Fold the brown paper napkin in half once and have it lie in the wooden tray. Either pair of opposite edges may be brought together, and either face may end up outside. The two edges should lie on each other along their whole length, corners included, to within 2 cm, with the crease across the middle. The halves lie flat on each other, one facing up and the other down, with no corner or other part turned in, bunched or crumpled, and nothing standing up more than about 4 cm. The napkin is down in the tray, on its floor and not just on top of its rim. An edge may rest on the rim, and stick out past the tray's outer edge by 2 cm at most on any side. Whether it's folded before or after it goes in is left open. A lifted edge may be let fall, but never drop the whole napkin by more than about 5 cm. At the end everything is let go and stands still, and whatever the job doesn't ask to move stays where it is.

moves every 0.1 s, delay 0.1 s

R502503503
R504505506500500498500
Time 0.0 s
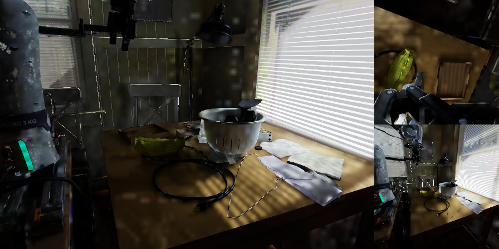C516 R443496465476596516436472571087e377410369

R510511514501501496500
R515516522502501494500
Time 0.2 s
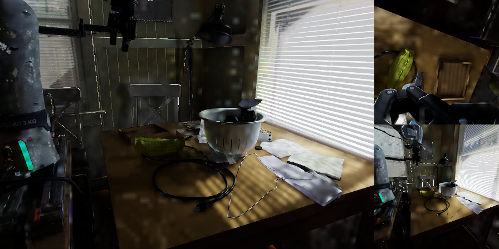C516 R443497465476596516436472571087e377409369

R519523529502501492500
R521527533502502491500
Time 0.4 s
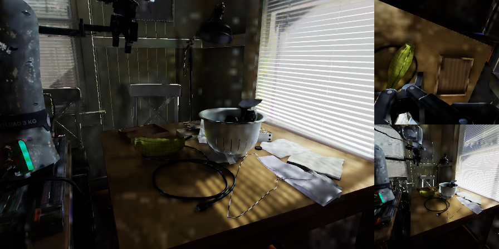C516 R445499468480596517435474571087e378408371

R519525531501502492500
R520526532501502492500
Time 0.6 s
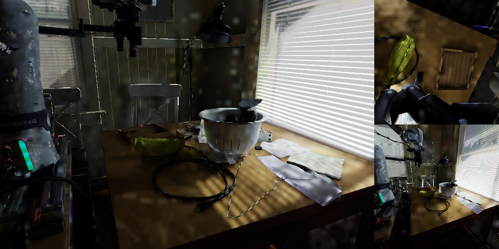C516 R448503473484597518434476571087e381407374

R522526534502503492500
R523525533502503492500
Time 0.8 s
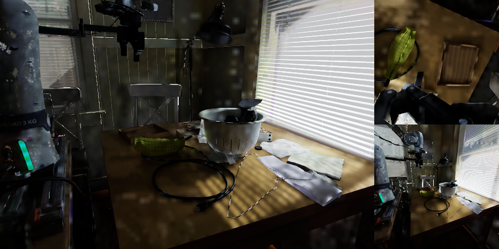C516 R451506477488597519433478571087e384406378

R524526534502503491500
R525526535501503490500
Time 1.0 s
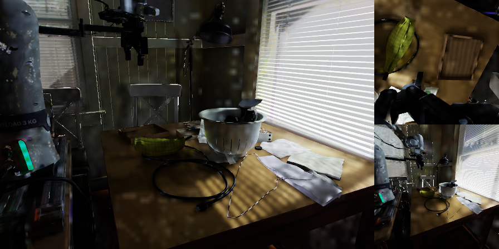C516 R453510482492597521433479572087e387405381

R527526537501502490500
R521518528501502493500
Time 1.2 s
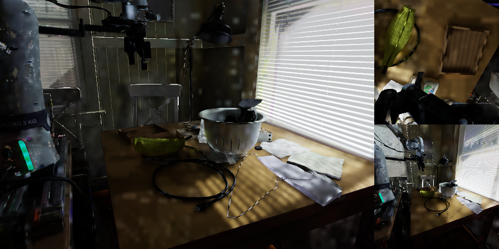C516 R456513485496598522433481572087e390404384

R523519529501502493500
R526520531501502492500
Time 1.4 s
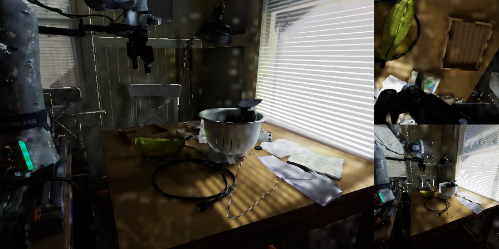C516 R458518490501597522433484572087e394403390

R529523536502503491500
R522518529502502493500
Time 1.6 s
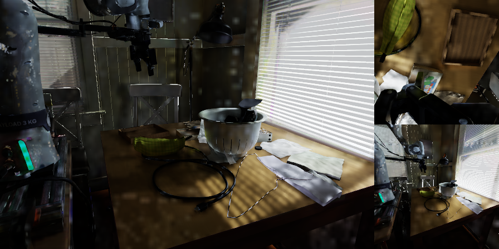C516 R462521494505597523433486573087e398403394

R522520531502502494500
R524520534502502493500
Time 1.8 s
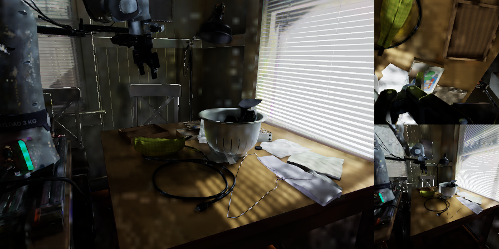C516 R464524498509597524433488573087e402404398

R527522538502502492500
R520518531502502494500
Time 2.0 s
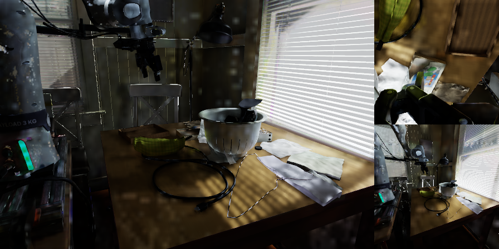C516 R467527501513596524433491573087e406404402

R520520533503502496500
R522520536503502495500
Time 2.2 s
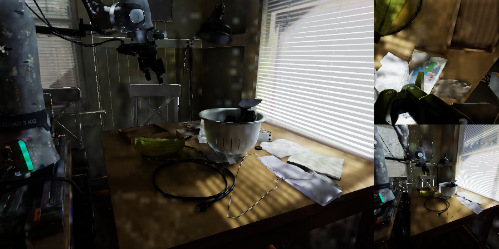C516 R470530505516596524433493574087e411405405

R525522540503502494500
R521518532503502496500
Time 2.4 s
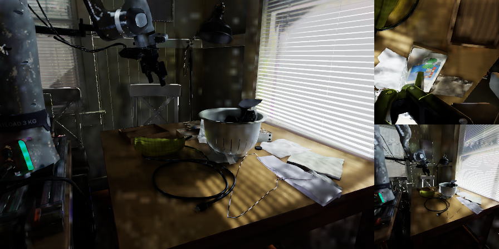C516 R471532508518595524433494574087e415406408

R521520534503502497500
R522521537502501497500
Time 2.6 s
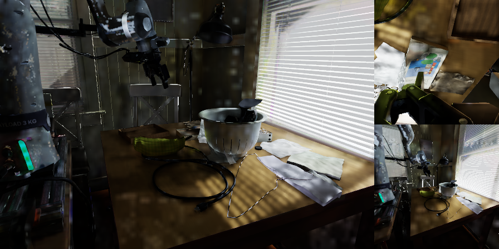C516 R475536513522594525433495575087e421409412

R523522542502501496500
R518517535502501498500
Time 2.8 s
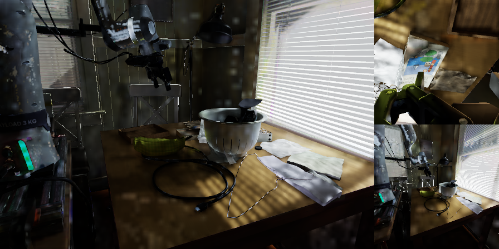C516 R477539517523594525434496575087e425411416

R519519536502501498500
R522520538502501497500
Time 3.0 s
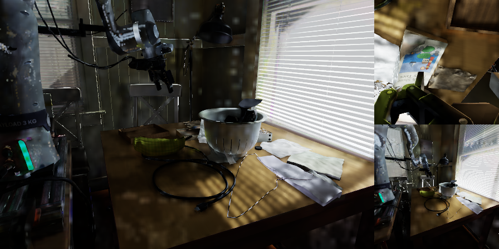C516 R479542522524594525434497575087e429414420

R525522542502501496500
R520518534502501497500
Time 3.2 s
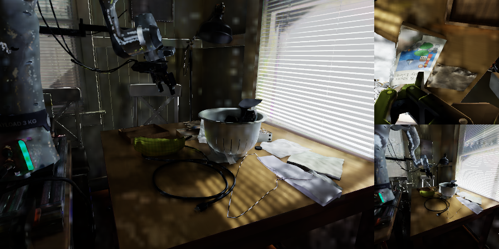C516 R482545526525593526434497575087e431417424

R520520536502501497500
R522521538502501497500
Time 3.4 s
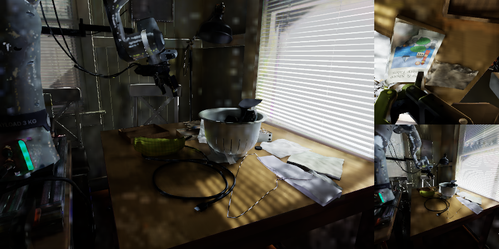C516 R483547529526593526434497575087e433420427

R525522542502501496500
R520517534502500497500
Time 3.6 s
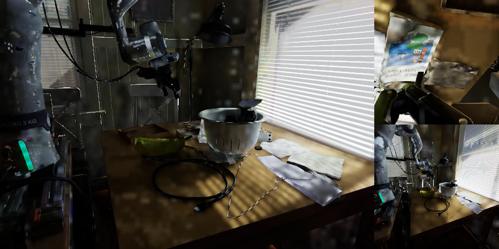C516 R486551535527593526435497576087e436424432

R521519535501500497500
R523520537501501496500
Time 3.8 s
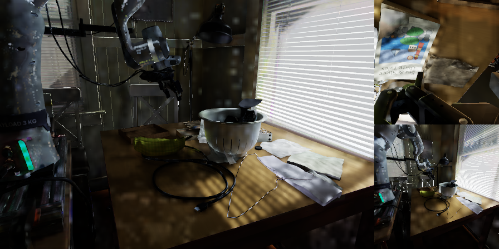C516 R488554539527592527435497576087e438428435

R524520538501501496500
R525522540501501495500
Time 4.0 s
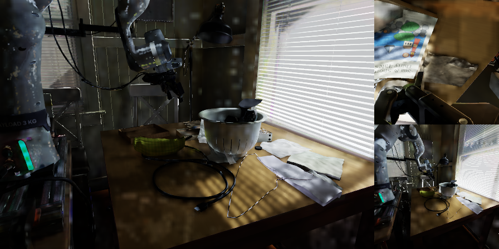C516 R490556542528592527435497576087e439431438

R524522538500501495500
R523520534500501496500
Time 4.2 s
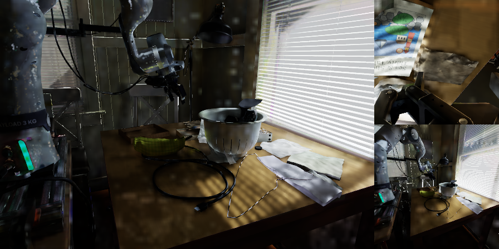C516 R493560548529591528434497575087e440436442

R520515527499501496500
R518511523499501496500
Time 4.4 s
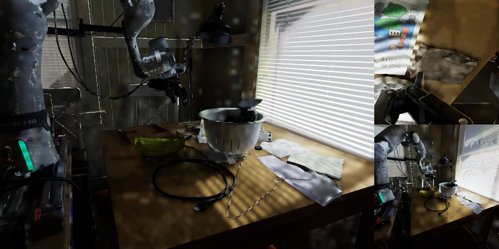C516 R495563553530591529435497576087e442441445

R516508520499501496500
R514506517499501496500
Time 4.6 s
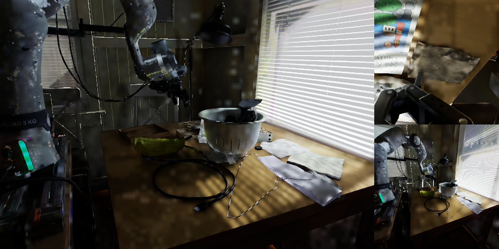C516 R497565556530591529435498576087e442444447

R513505515499501497500
R512505513499501497500
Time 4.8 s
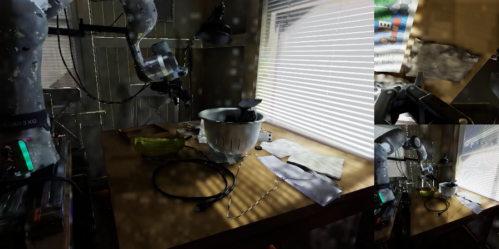C516 R498566558531591529435498576087e443447449

R510503510
R509503509
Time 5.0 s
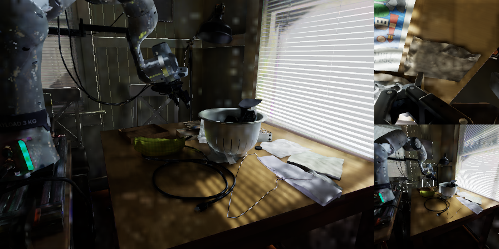C516 R498567559531590529435498576087e443448449

R509503509
R509503509
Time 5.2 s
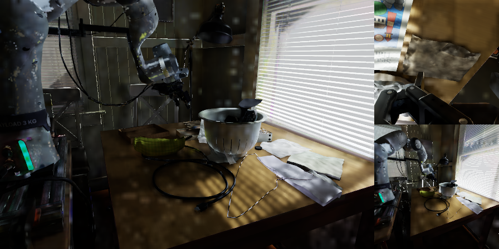C516 R499568560532590529435498576087e443450450

R508501507
R507500505
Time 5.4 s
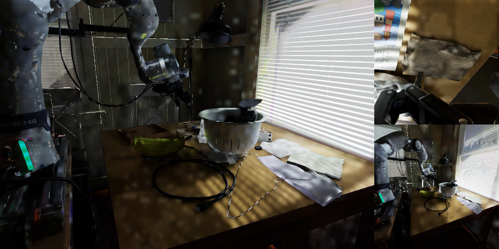C516 R500568561532590529435498576087e443451450

R506499504
R505499503
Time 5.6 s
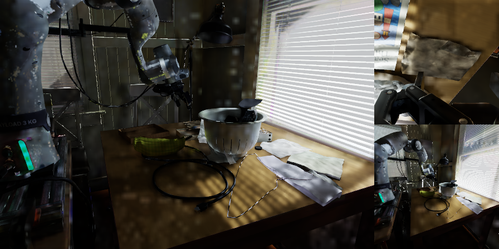C516 R500569562532590529435498576087e444452451

R504498502
R503499502
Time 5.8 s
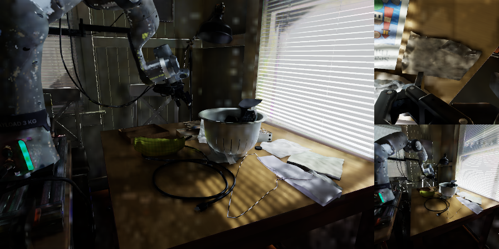C516 R501569562533590529436499576087e444452451

R502499501
hold
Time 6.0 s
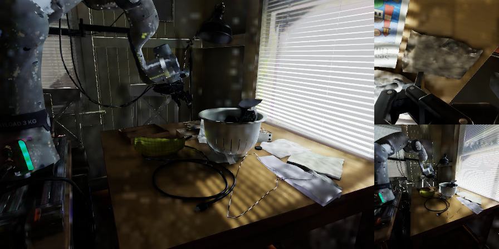C516 R501568562533590528436500576087e443452451

hold
hold
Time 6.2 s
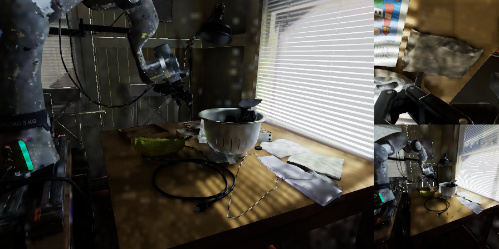C516 R501568562534590528436500576087e443452452

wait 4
R503504502501501499500
R507508503501503499500
R516519508502507497500
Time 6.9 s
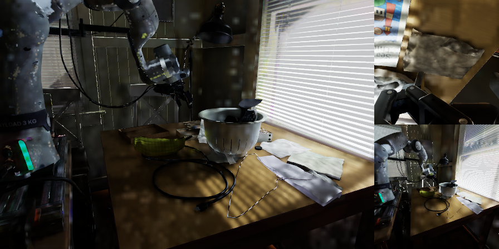C516 R502569562534590528436501576087e443453452

R523528513503511497500
R519524513504510497500
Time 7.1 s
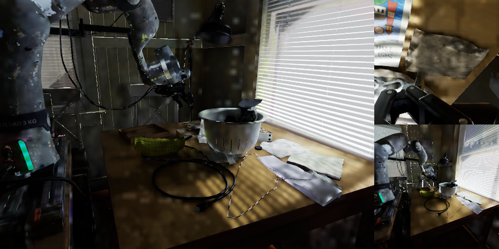C516 R504571562536589527437502578087e443455453

R521528516504511497500
R523528517505512496500
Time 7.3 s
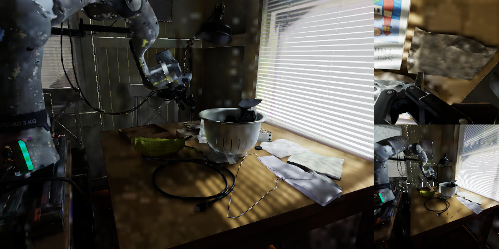C516 R506574563538589526440502580087e442459455

R524525517504512496500
R522526516504511496500
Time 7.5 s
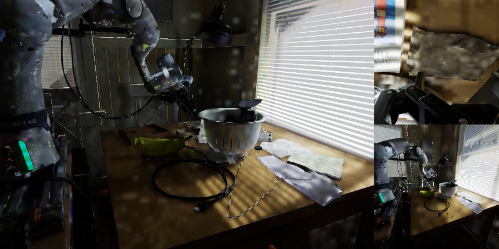C516 R510579565541588525445502583087e442465457

R519524514504510497500
R517522512504509497500
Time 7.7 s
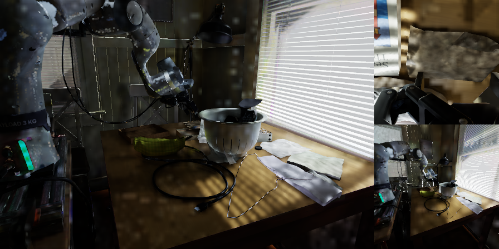C516 R512582567544587524448502586087e442471459

R515518510503508498500
R512515508503506498500
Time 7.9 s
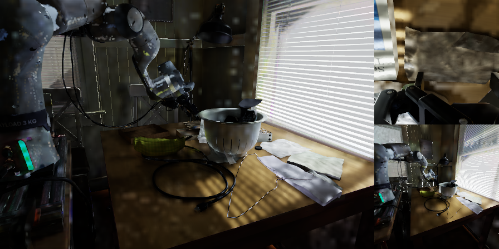C516 R514586568545586523451502587087e441476460

R509513507503505499500
R508512505503505499500
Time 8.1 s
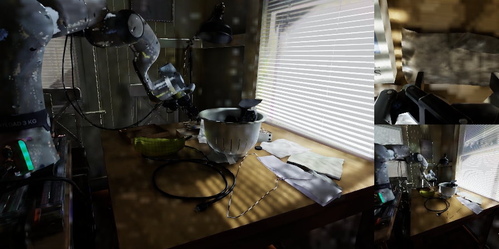C516 R515588569546586523452502588087e441480460

R507511503502504499500
R506509502502504499500
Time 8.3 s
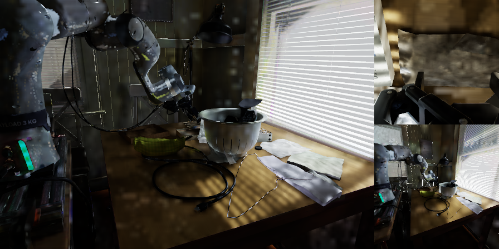C516 R516589570546585523453502588087e441482460

R505509501502504499500
R504508500502504500500
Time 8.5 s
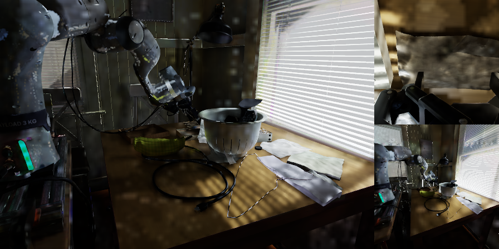C516 R516591570547585524453502588087e441484460

R504506500501504500500
R504504499501504500500
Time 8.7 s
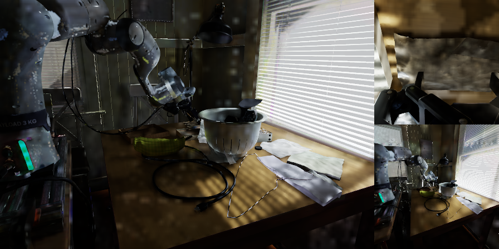C516 R516592570547585523453502588087e441486460

R504502499501503500500
R503501499502503500500
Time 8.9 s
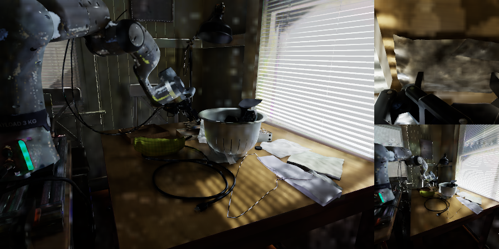C516 R516592570547585523453502588087e441486460

R503502499501503500500
R503502499501503500500
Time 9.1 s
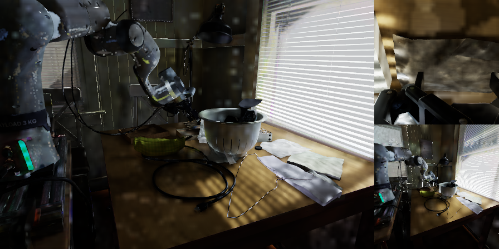C516 R516592570547585523453502588087e441487460

R503502499
R503501499
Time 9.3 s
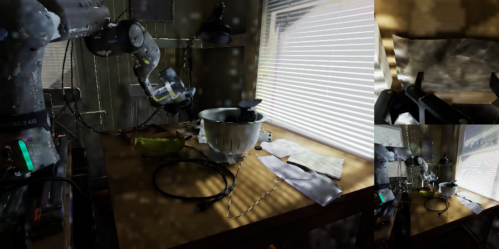C516 R516592570547585523455501589087e441487460

R502500499
hold
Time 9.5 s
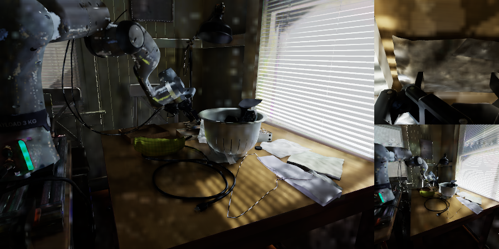C516 R517593570548585523455501590087e441487460

hold
hold
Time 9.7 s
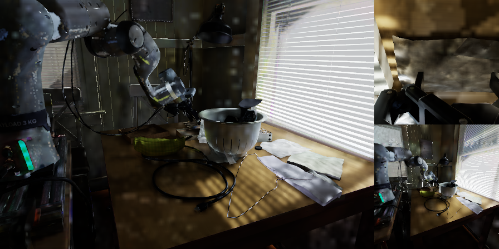C516 R517593570548585523456501590087e441487460

hold
R499500501
R499500502
R499502502
R498504502
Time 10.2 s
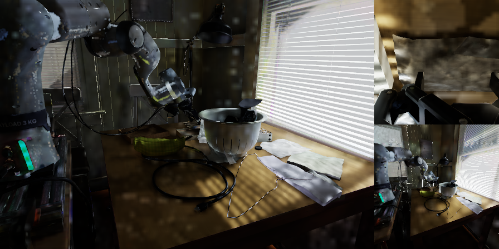C516 R517592570548585523456501590087e441488460

R498506502
R498507502
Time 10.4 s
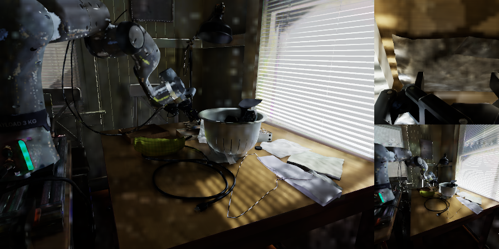C516 R517593570548585523456501590087e441488460

R498508502
R498507502
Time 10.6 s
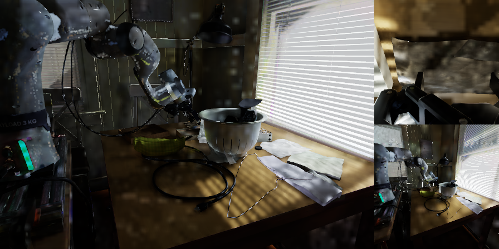C516 R517594570548585522456501590087e441489460

R498508502
R499509502
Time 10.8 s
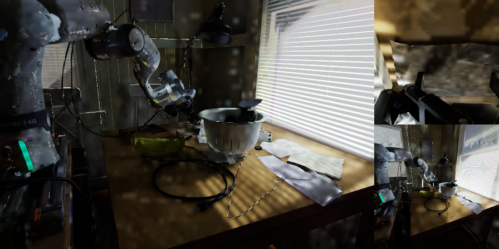C516 R517595570548585523456501590087e441490460

R499510501
R498513500
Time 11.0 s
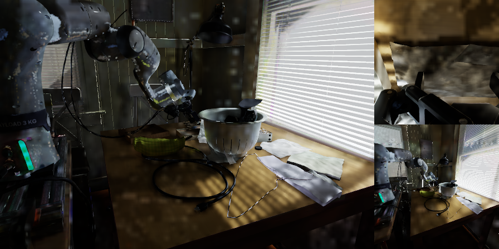C516 R517595571548585523456501590087e441491460

R498515499
R497518499
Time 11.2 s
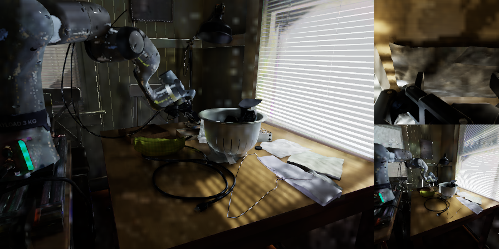C516 R517595571549584523456501590088e441492460

R496516497500500501488
R494514495499500501488
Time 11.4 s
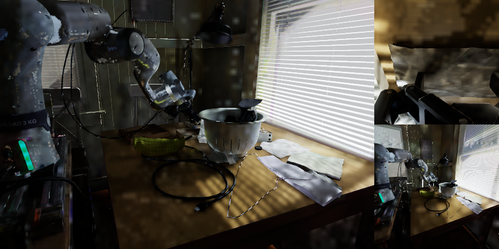C516 R518595571549584523456501590088e441493460

R493513493499500502475
R492514490499500502485
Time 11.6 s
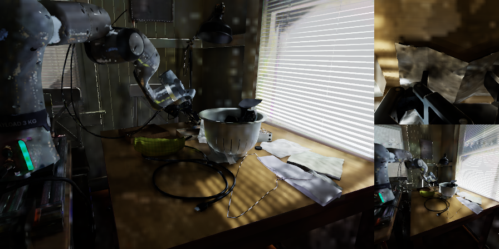C516 R518594573549584524456500590075e441493460

R491510490498500502470
R490508488498500502480
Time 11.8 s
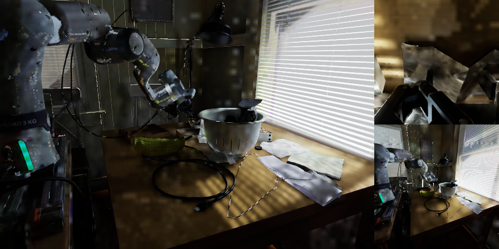C516 R518594573550583524456500590065e441493460

R490503487498500502468
R490499486498500503474
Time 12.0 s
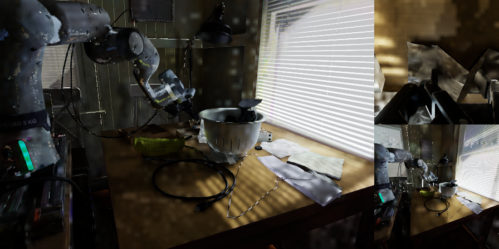C516 R518593573550583524456500590054e441493460

R494493488498499503479
R498486491498499503489
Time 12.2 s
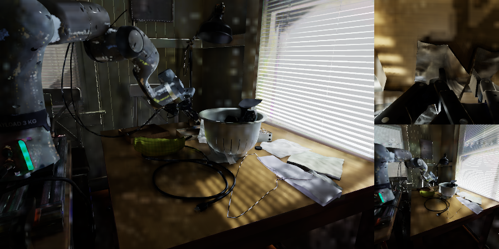C516 R517592573550583524457500590031e440491461

R499484493
R500482494
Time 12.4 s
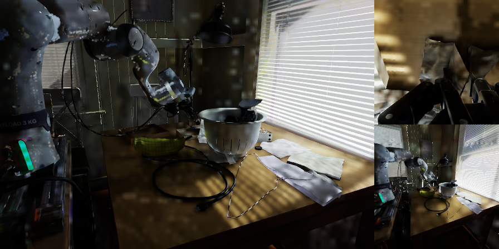C516 R517592572550584523457501590023e440490461

R498487494499499502500
R496492493498498503500
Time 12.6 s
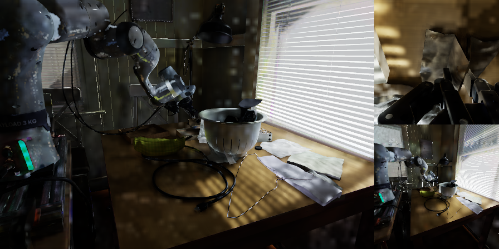C516 R518589573550583524457500590023e441488461

R495496493498498503500
R494497493498498503500
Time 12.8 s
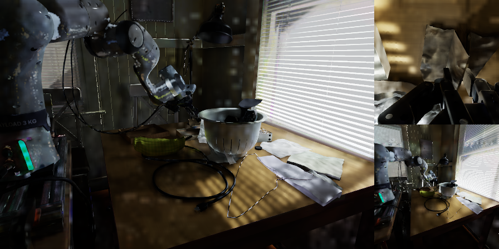C516 R519588573550583524457500590023e441487461

R494497493498498503500
R494496493498498503500
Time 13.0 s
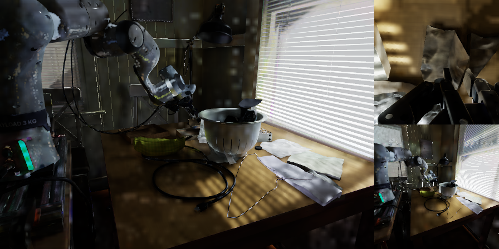C516 R519588573550583524457500590023e441487461

R494498494498498503500
R494501493498498502500
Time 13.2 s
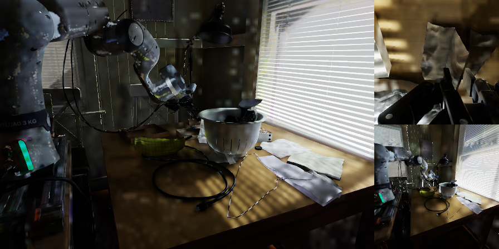C516 R519586573550584524457500590023e441486461

R495506493
R496508494499499501476
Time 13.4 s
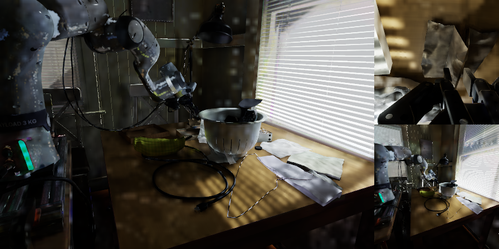C516 R518585572549584523456501590023e441484461

R498506498500500501476
R500503501501500500479
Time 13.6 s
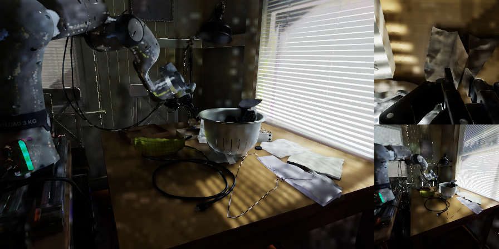C516 R517587570548585522456501590015e441483461

R502500503501500500489
R502500503501500500494
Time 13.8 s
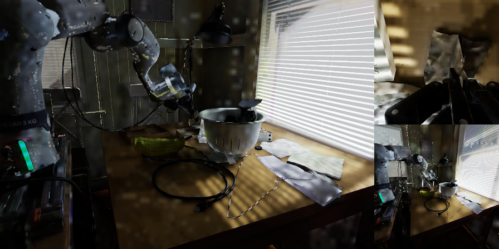C516 R517587570548585522456501590006e441483461

R502500503501500500494
R502500503501500499494
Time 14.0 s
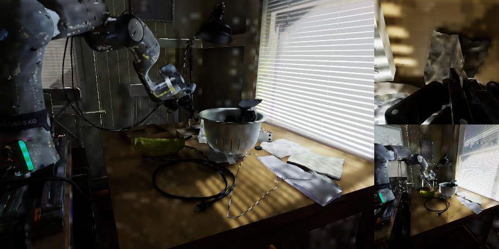C516 R517587570547585522456501590006e441483461

R502500502
R501500502
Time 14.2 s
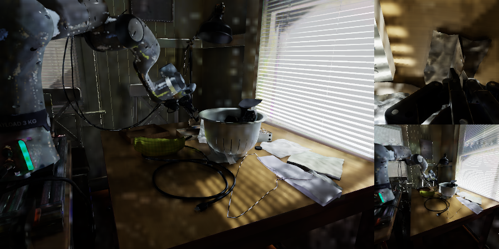C516 R517587570547585523456501590006e441483460

R501501502
R501501501
R500495501501499500494
R499490500501497500494
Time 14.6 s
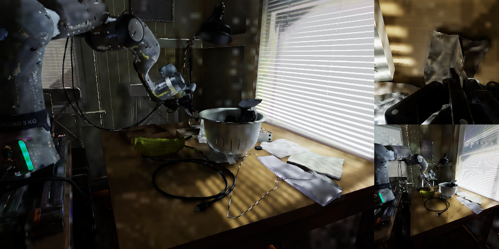C516 R517587571547585523456500590006e441483460

R495478498503494501494
R492467494503491502494
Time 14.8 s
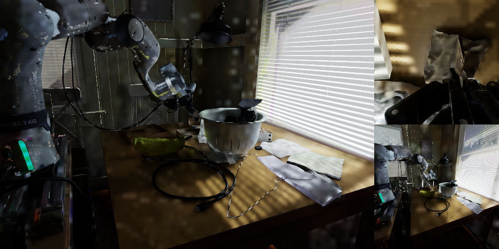C516 R517586572547584525454499589006e441482460

R489459489503489503494
R485455485502489504494
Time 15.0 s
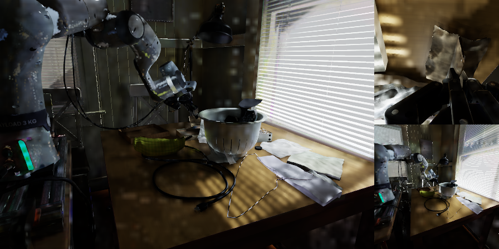C516 R517582573546584530450496587006e442478460

R483462484501490504494
R482470484500492503494
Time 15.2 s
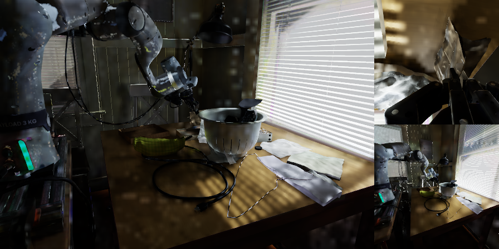C516 R517575573543583535446493584006e443472458

R483483485499494503494
R485492487498496502494
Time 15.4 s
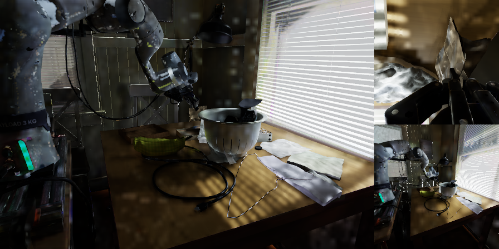C516 R516572572541583537444491582006e444468457

R488498489498497501494
R491499491498498501494
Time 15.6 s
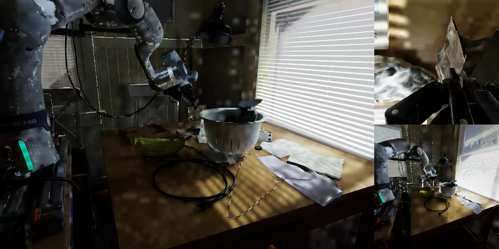C516 R515570571540584538443491582006e444465456

R493499493
R494497494
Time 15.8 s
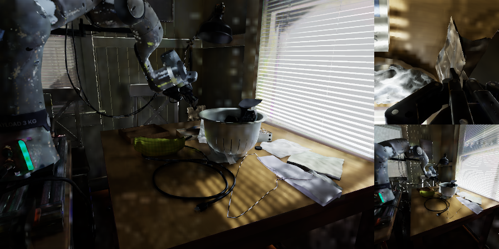C516 R514570571539584537442491581006e444464455

R496496494
R498497495
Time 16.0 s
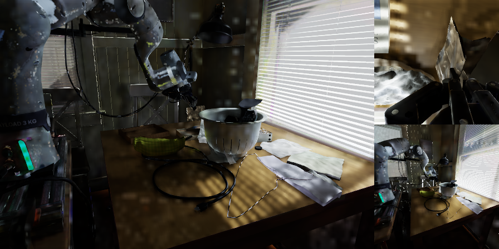C516 R513570570539584537442491581006e445463455

R499498497
hold
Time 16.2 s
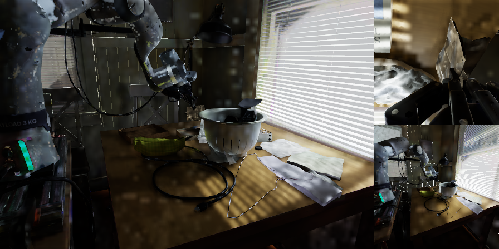C516 R513569569539584537441491580006e445462455

hold
hold
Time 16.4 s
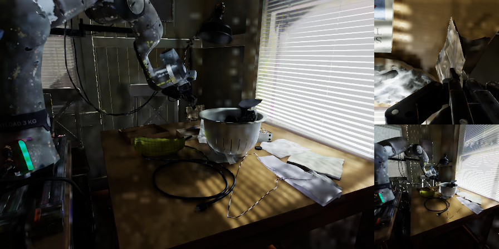C516 R513569569538585537441492580006e445461454

R501502501
R501501501
R501501501
R501501501
R501501501
R501501501
R501501501
R501501501
R501501501
R501501501
R501501501
R501501501
R501501501
R498501499500498501494
R494500497500496502494
R485499491501490505494
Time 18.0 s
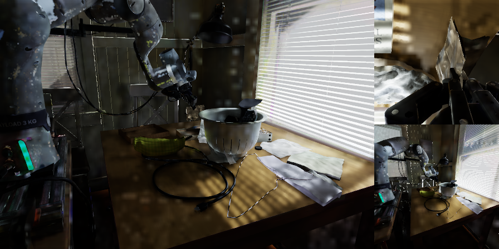C516 R512569569538585537441491580006e445461454

R476498484501485508494
R468495478502480511494
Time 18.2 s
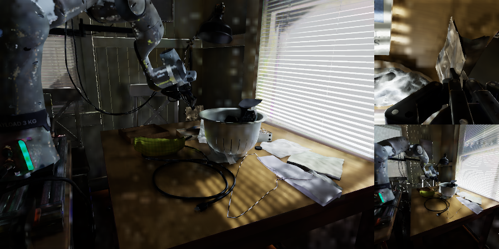C516 R511570569535586538438490578006e447461453

R463490473503478512494
R459486471504476513494
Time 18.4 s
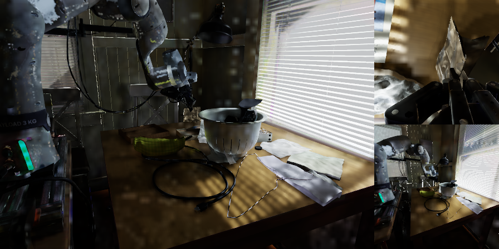C516 R507571566526587541432486572006e451460449

R455485469504475513494
R452486468504474513494
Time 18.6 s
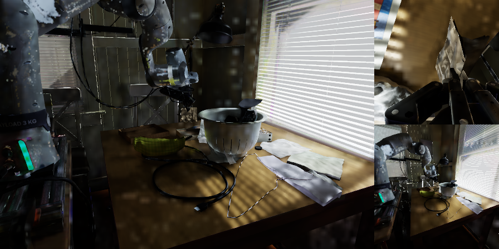C516 R503570563516588545426481564006e457458442

R451488467503474513494
R450490467503474514494
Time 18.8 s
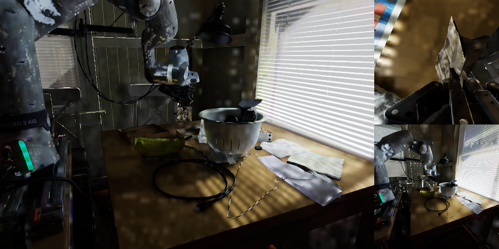C516 R497568559504588548420474554006e463456434

R451491470503474514494
R452494473504475515494
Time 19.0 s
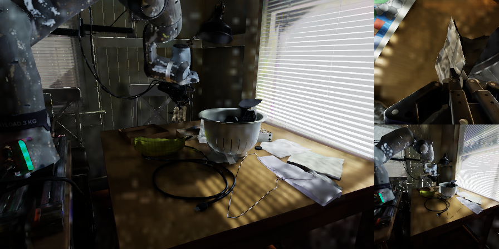C516 R491567554492588548415469543006e468456427

R453495475505475515494
R455497477505475515494
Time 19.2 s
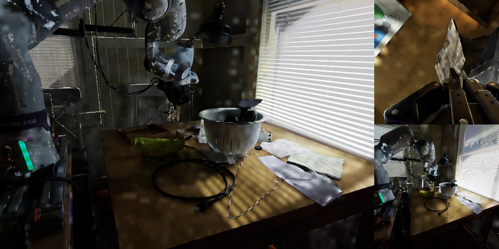C516 R485566550480586546413463532006e472457420

R457498479505476515494
R459500480505476515494
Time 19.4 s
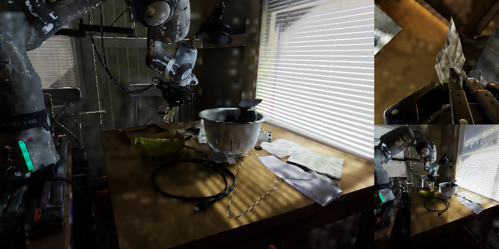C516 R479566546469584544412457521006e475460415

R459501481506476515494
R461502482506476516494
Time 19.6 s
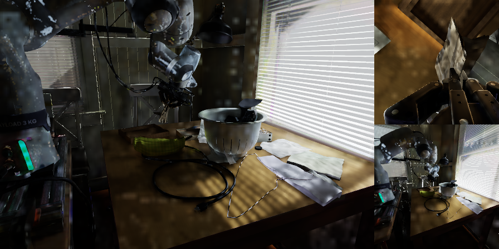C516 R473566542458582540414451510006e477463412

R463502484506476516494
R465502486506477516494
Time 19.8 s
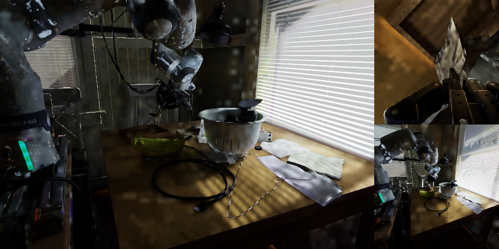C516 R467567538448578534417445499006e479467410

R466502487506477516494
R467504487506478516494
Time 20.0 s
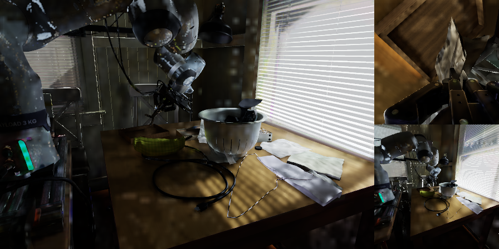C516 R462568534439574528422439489006e480471409

R468506488506479515494
R470511490505483513494
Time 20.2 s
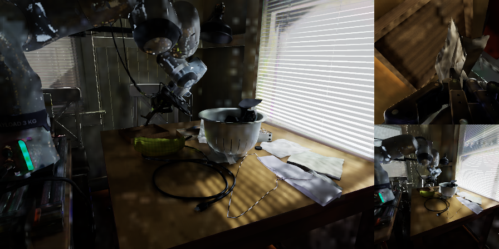C516 R458569531431569521428434479006e480475409

R472514493505485511494
R476517495504488509494
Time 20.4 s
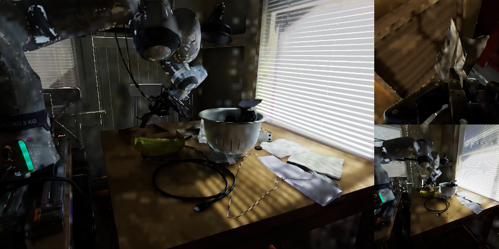C516 R454571528425564516434430472006e480479410

R480519496504490508494
R489518500503493505494
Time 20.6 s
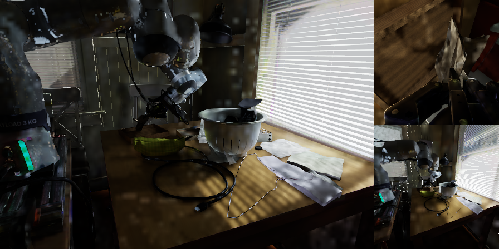C516 R450573526422561512439428467006e480482412

R497516504503495503494e494506520
R505512509504496500494e493500520
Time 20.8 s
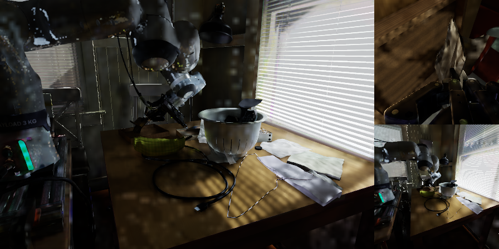C516 R448576526420559510442427465006e480485413

R510510511504497498494
R513508513505498495494
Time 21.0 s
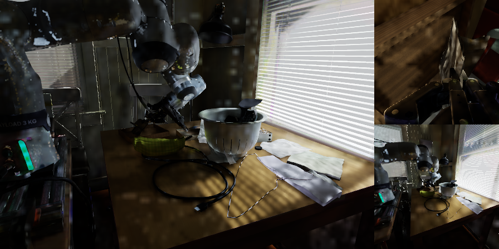C516 R449579526420559510442428463006e479486415

R513508513506498494494
R510507510505499495494
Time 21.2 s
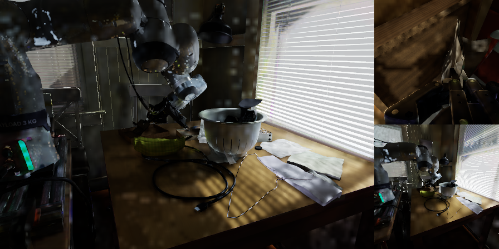C516 R451579528421560510441429461006e479486416

R510509510505499493494e496487510
R509511509506499491494e497486509
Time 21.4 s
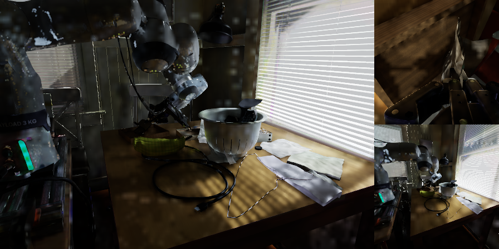C516 R452580529422561511440431459006e478486417

R509511509505499490494
R508510507505499490494
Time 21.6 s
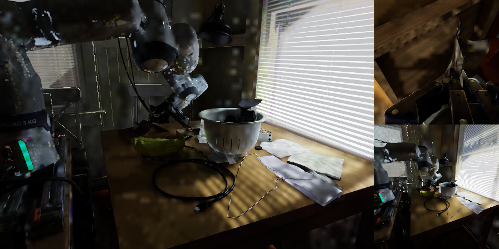C516 R453581530423563513438433458006e478486417

R508509505505499490494
R508510503505499489494
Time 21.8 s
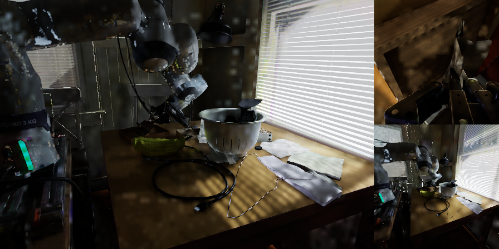C516 R454582532425564515437436456006e478486418

R506508500504499490494
R504507498503498491494
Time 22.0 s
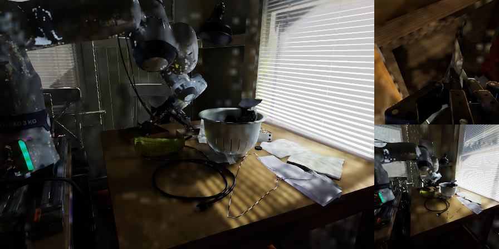C516 R455583533427566517435439455006e478485418

R504506497503498492494
R504505497502498493494
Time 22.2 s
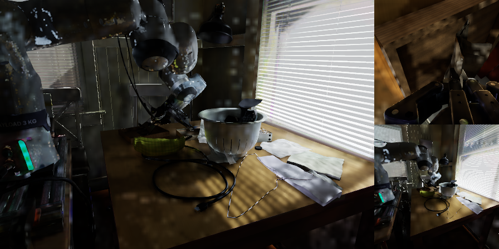C516 R456584533428567518433441454006e478485418

R503505497501499494494
R503504496501499494494
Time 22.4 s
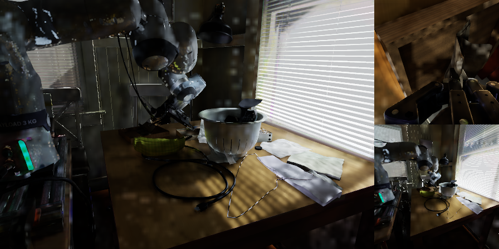C516 R456584533429568518433442454006e478485418

R503503496501499495494
R502503496501499495494
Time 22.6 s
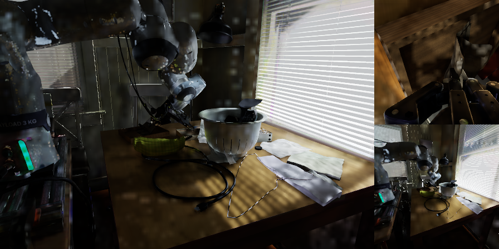C516 R456585533429568518433442454006e478484418

R502503496501499495494
R502502496500499496494
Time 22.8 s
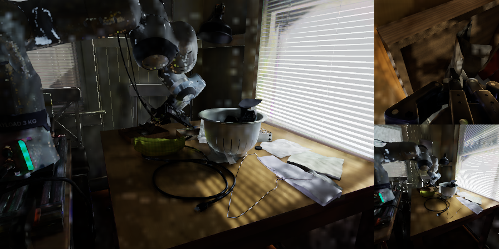C516 R456585533430569518432443454006e478484418

R501501497500499497494
hold
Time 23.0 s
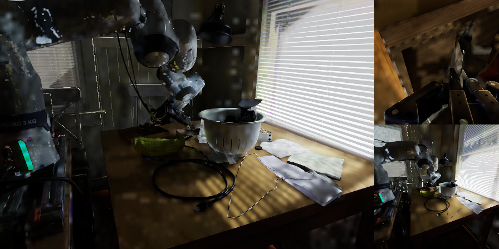C516 R456585533432571518431445453006e478482417

hold
R498500502
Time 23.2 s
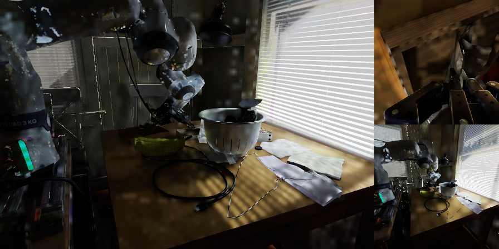C516 R457585532433572518430446453006e478481417

R498500502
R498500502
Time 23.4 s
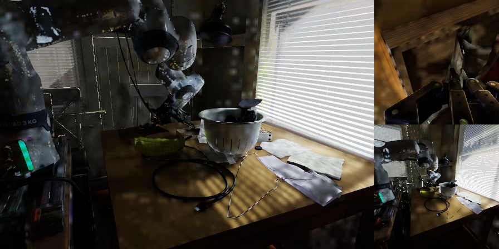C516 R457585532433572518430446453006e478481417

R499500502
R499499502
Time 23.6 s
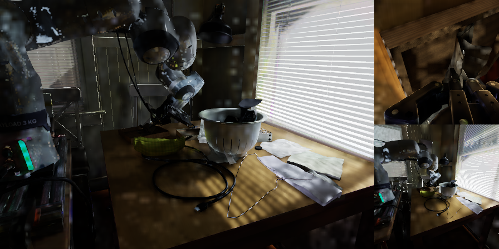C516 R457585532433572518430446453006e478481418

R500499502
R500499502
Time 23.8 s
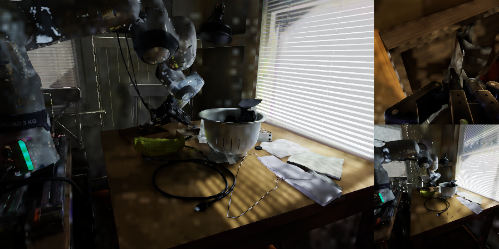C516 R457585532432572518430446453006e478481418

R500500502
R500500502
R500500502
R501500502
R501500502
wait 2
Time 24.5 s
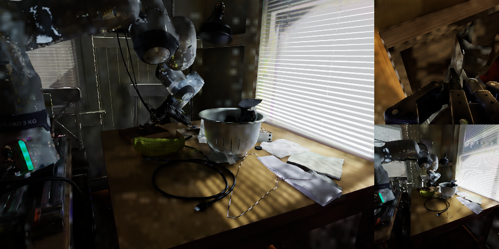C516 R456585532432571518430446453006e478481418

hold
hold
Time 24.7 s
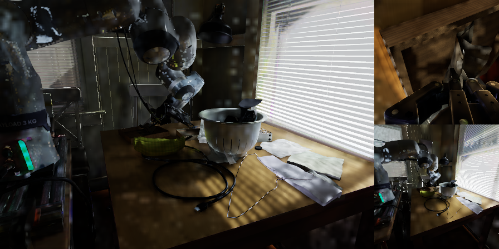C516 R457585532433572518430446453006e478481418

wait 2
R499500500500500501514
R499500500500500501514
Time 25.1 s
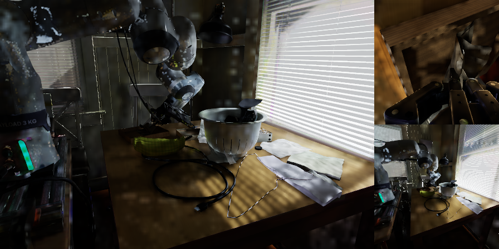C516 R457585532433572518430446453006e478481418

R499500500500500501513
hold
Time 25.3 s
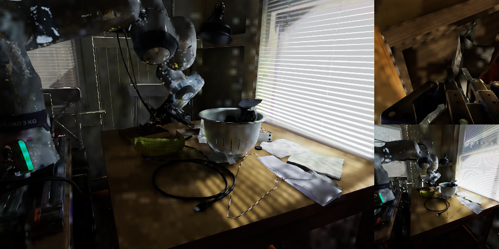C516 R457585532432571518430446453017e478481418

hold
hold
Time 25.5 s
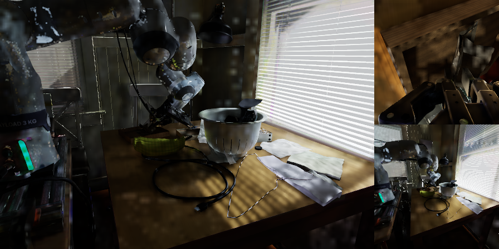C516 R457586533432571518430446453020e478481418

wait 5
R501499500
R503498501
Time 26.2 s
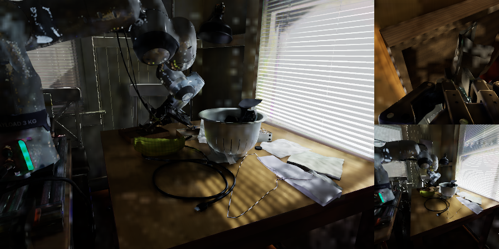C516 R457585533432571518430446453020e478481418

R507497504
R511497507
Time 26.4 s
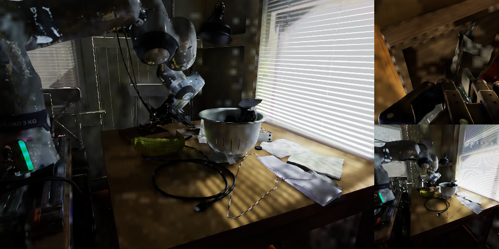C516 R457585533432571518431445453020e478481418

R514494510
R516492512
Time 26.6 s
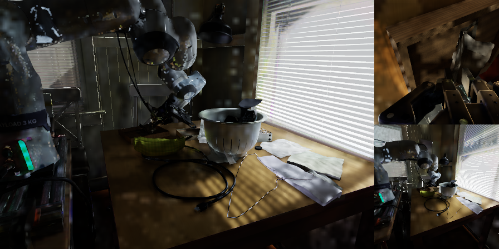C516 R459584533432571518431445453020e478481419

R515484512
R514478511500499499500
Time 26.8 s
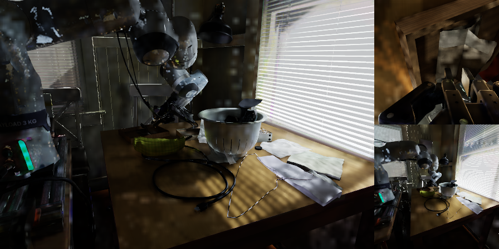C516 R461582535432571518431445453020e477482420

R512469507499498496540
R511463503498497493540
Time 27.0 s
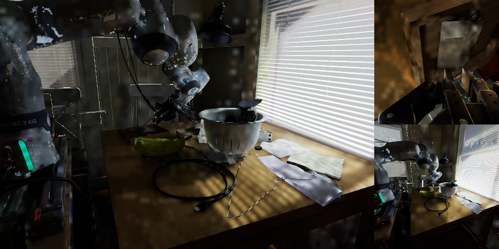C516 R463579537432571518431446452021e477481421

R510461498496495489540e492456506
R510461493494495485540e490448506
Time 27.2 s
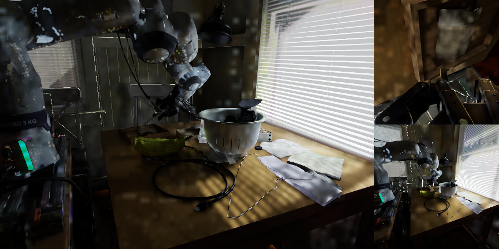C516 R464574539432571518431447450036e476479421

R507469490493495486540
R505477487493497487538
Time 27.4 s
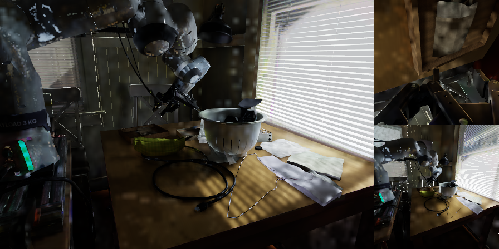C516 R465568540435574516430451448055e475474422

R504489486493499490528
R504499485494500493519
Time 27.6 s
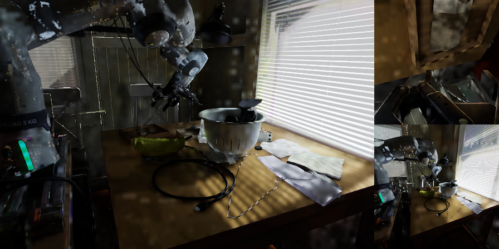C516 R465563540438577514429453447073e474470423

R505505485494501494510
R505506486495501495500
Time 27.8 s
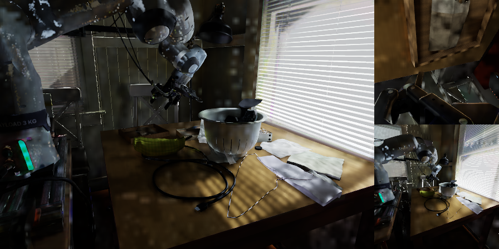C516 R465562540439578513429454447086e474468423

R505506488495501495500
R504504489495501495500
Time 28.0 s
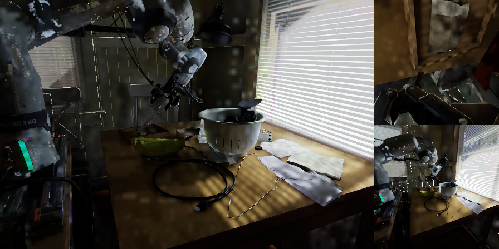C516 R465563539440579513429454447087e474468423

R504502491496501496500
R503501494497501496500
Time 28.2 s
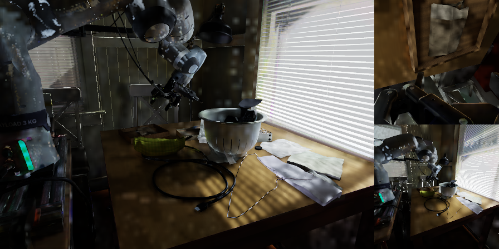C516 R465563538440579511428453448087e474467423

R502501497499501497500
hold
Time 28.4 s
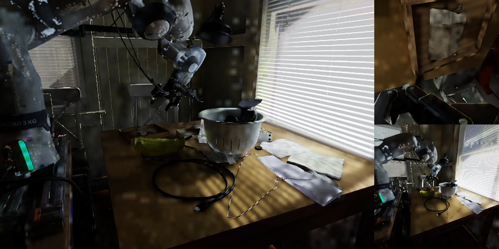C516 R466563536442581510427454450087e473465422

R501502502
R501502503
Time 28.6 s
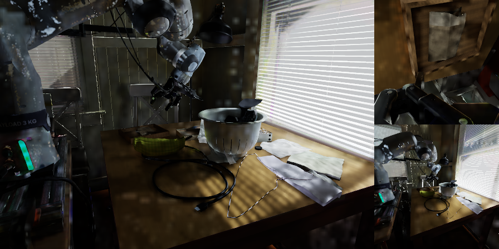C516 R466563536443582509427454450087e473464422

R501502503
R500501503
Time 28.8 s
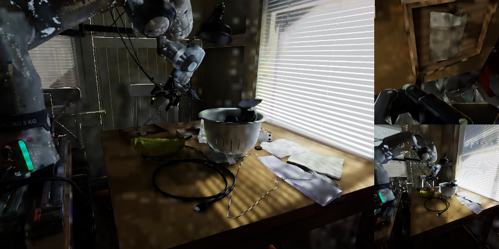C516 R466563536443582510426455450087e473464422

R499500502
R499500502
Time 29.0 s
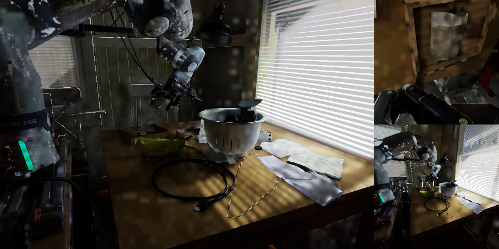C516 R466563536444582510426455450087e473464422

hold
hold
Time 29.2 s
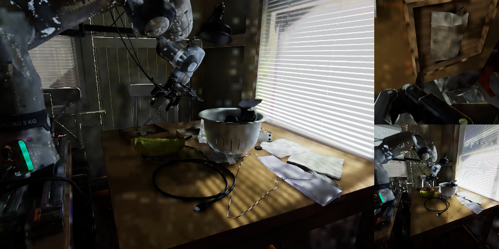C516 R466564536444582510426455450087e473464422

hold
hold
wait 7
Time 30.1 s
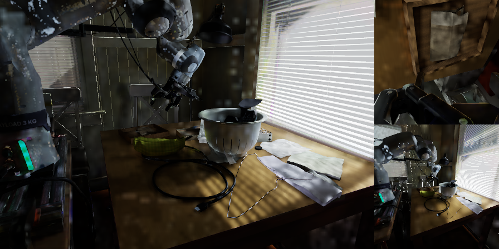C516 R466564536443582511426455450087e473464422

hold
hold
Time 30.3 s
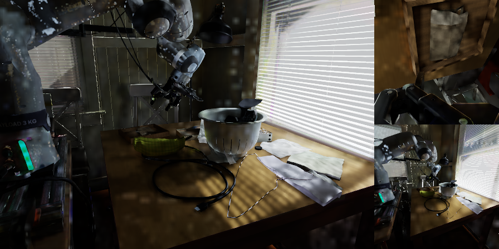C516 R466564536443581511426455450087e474465422

done
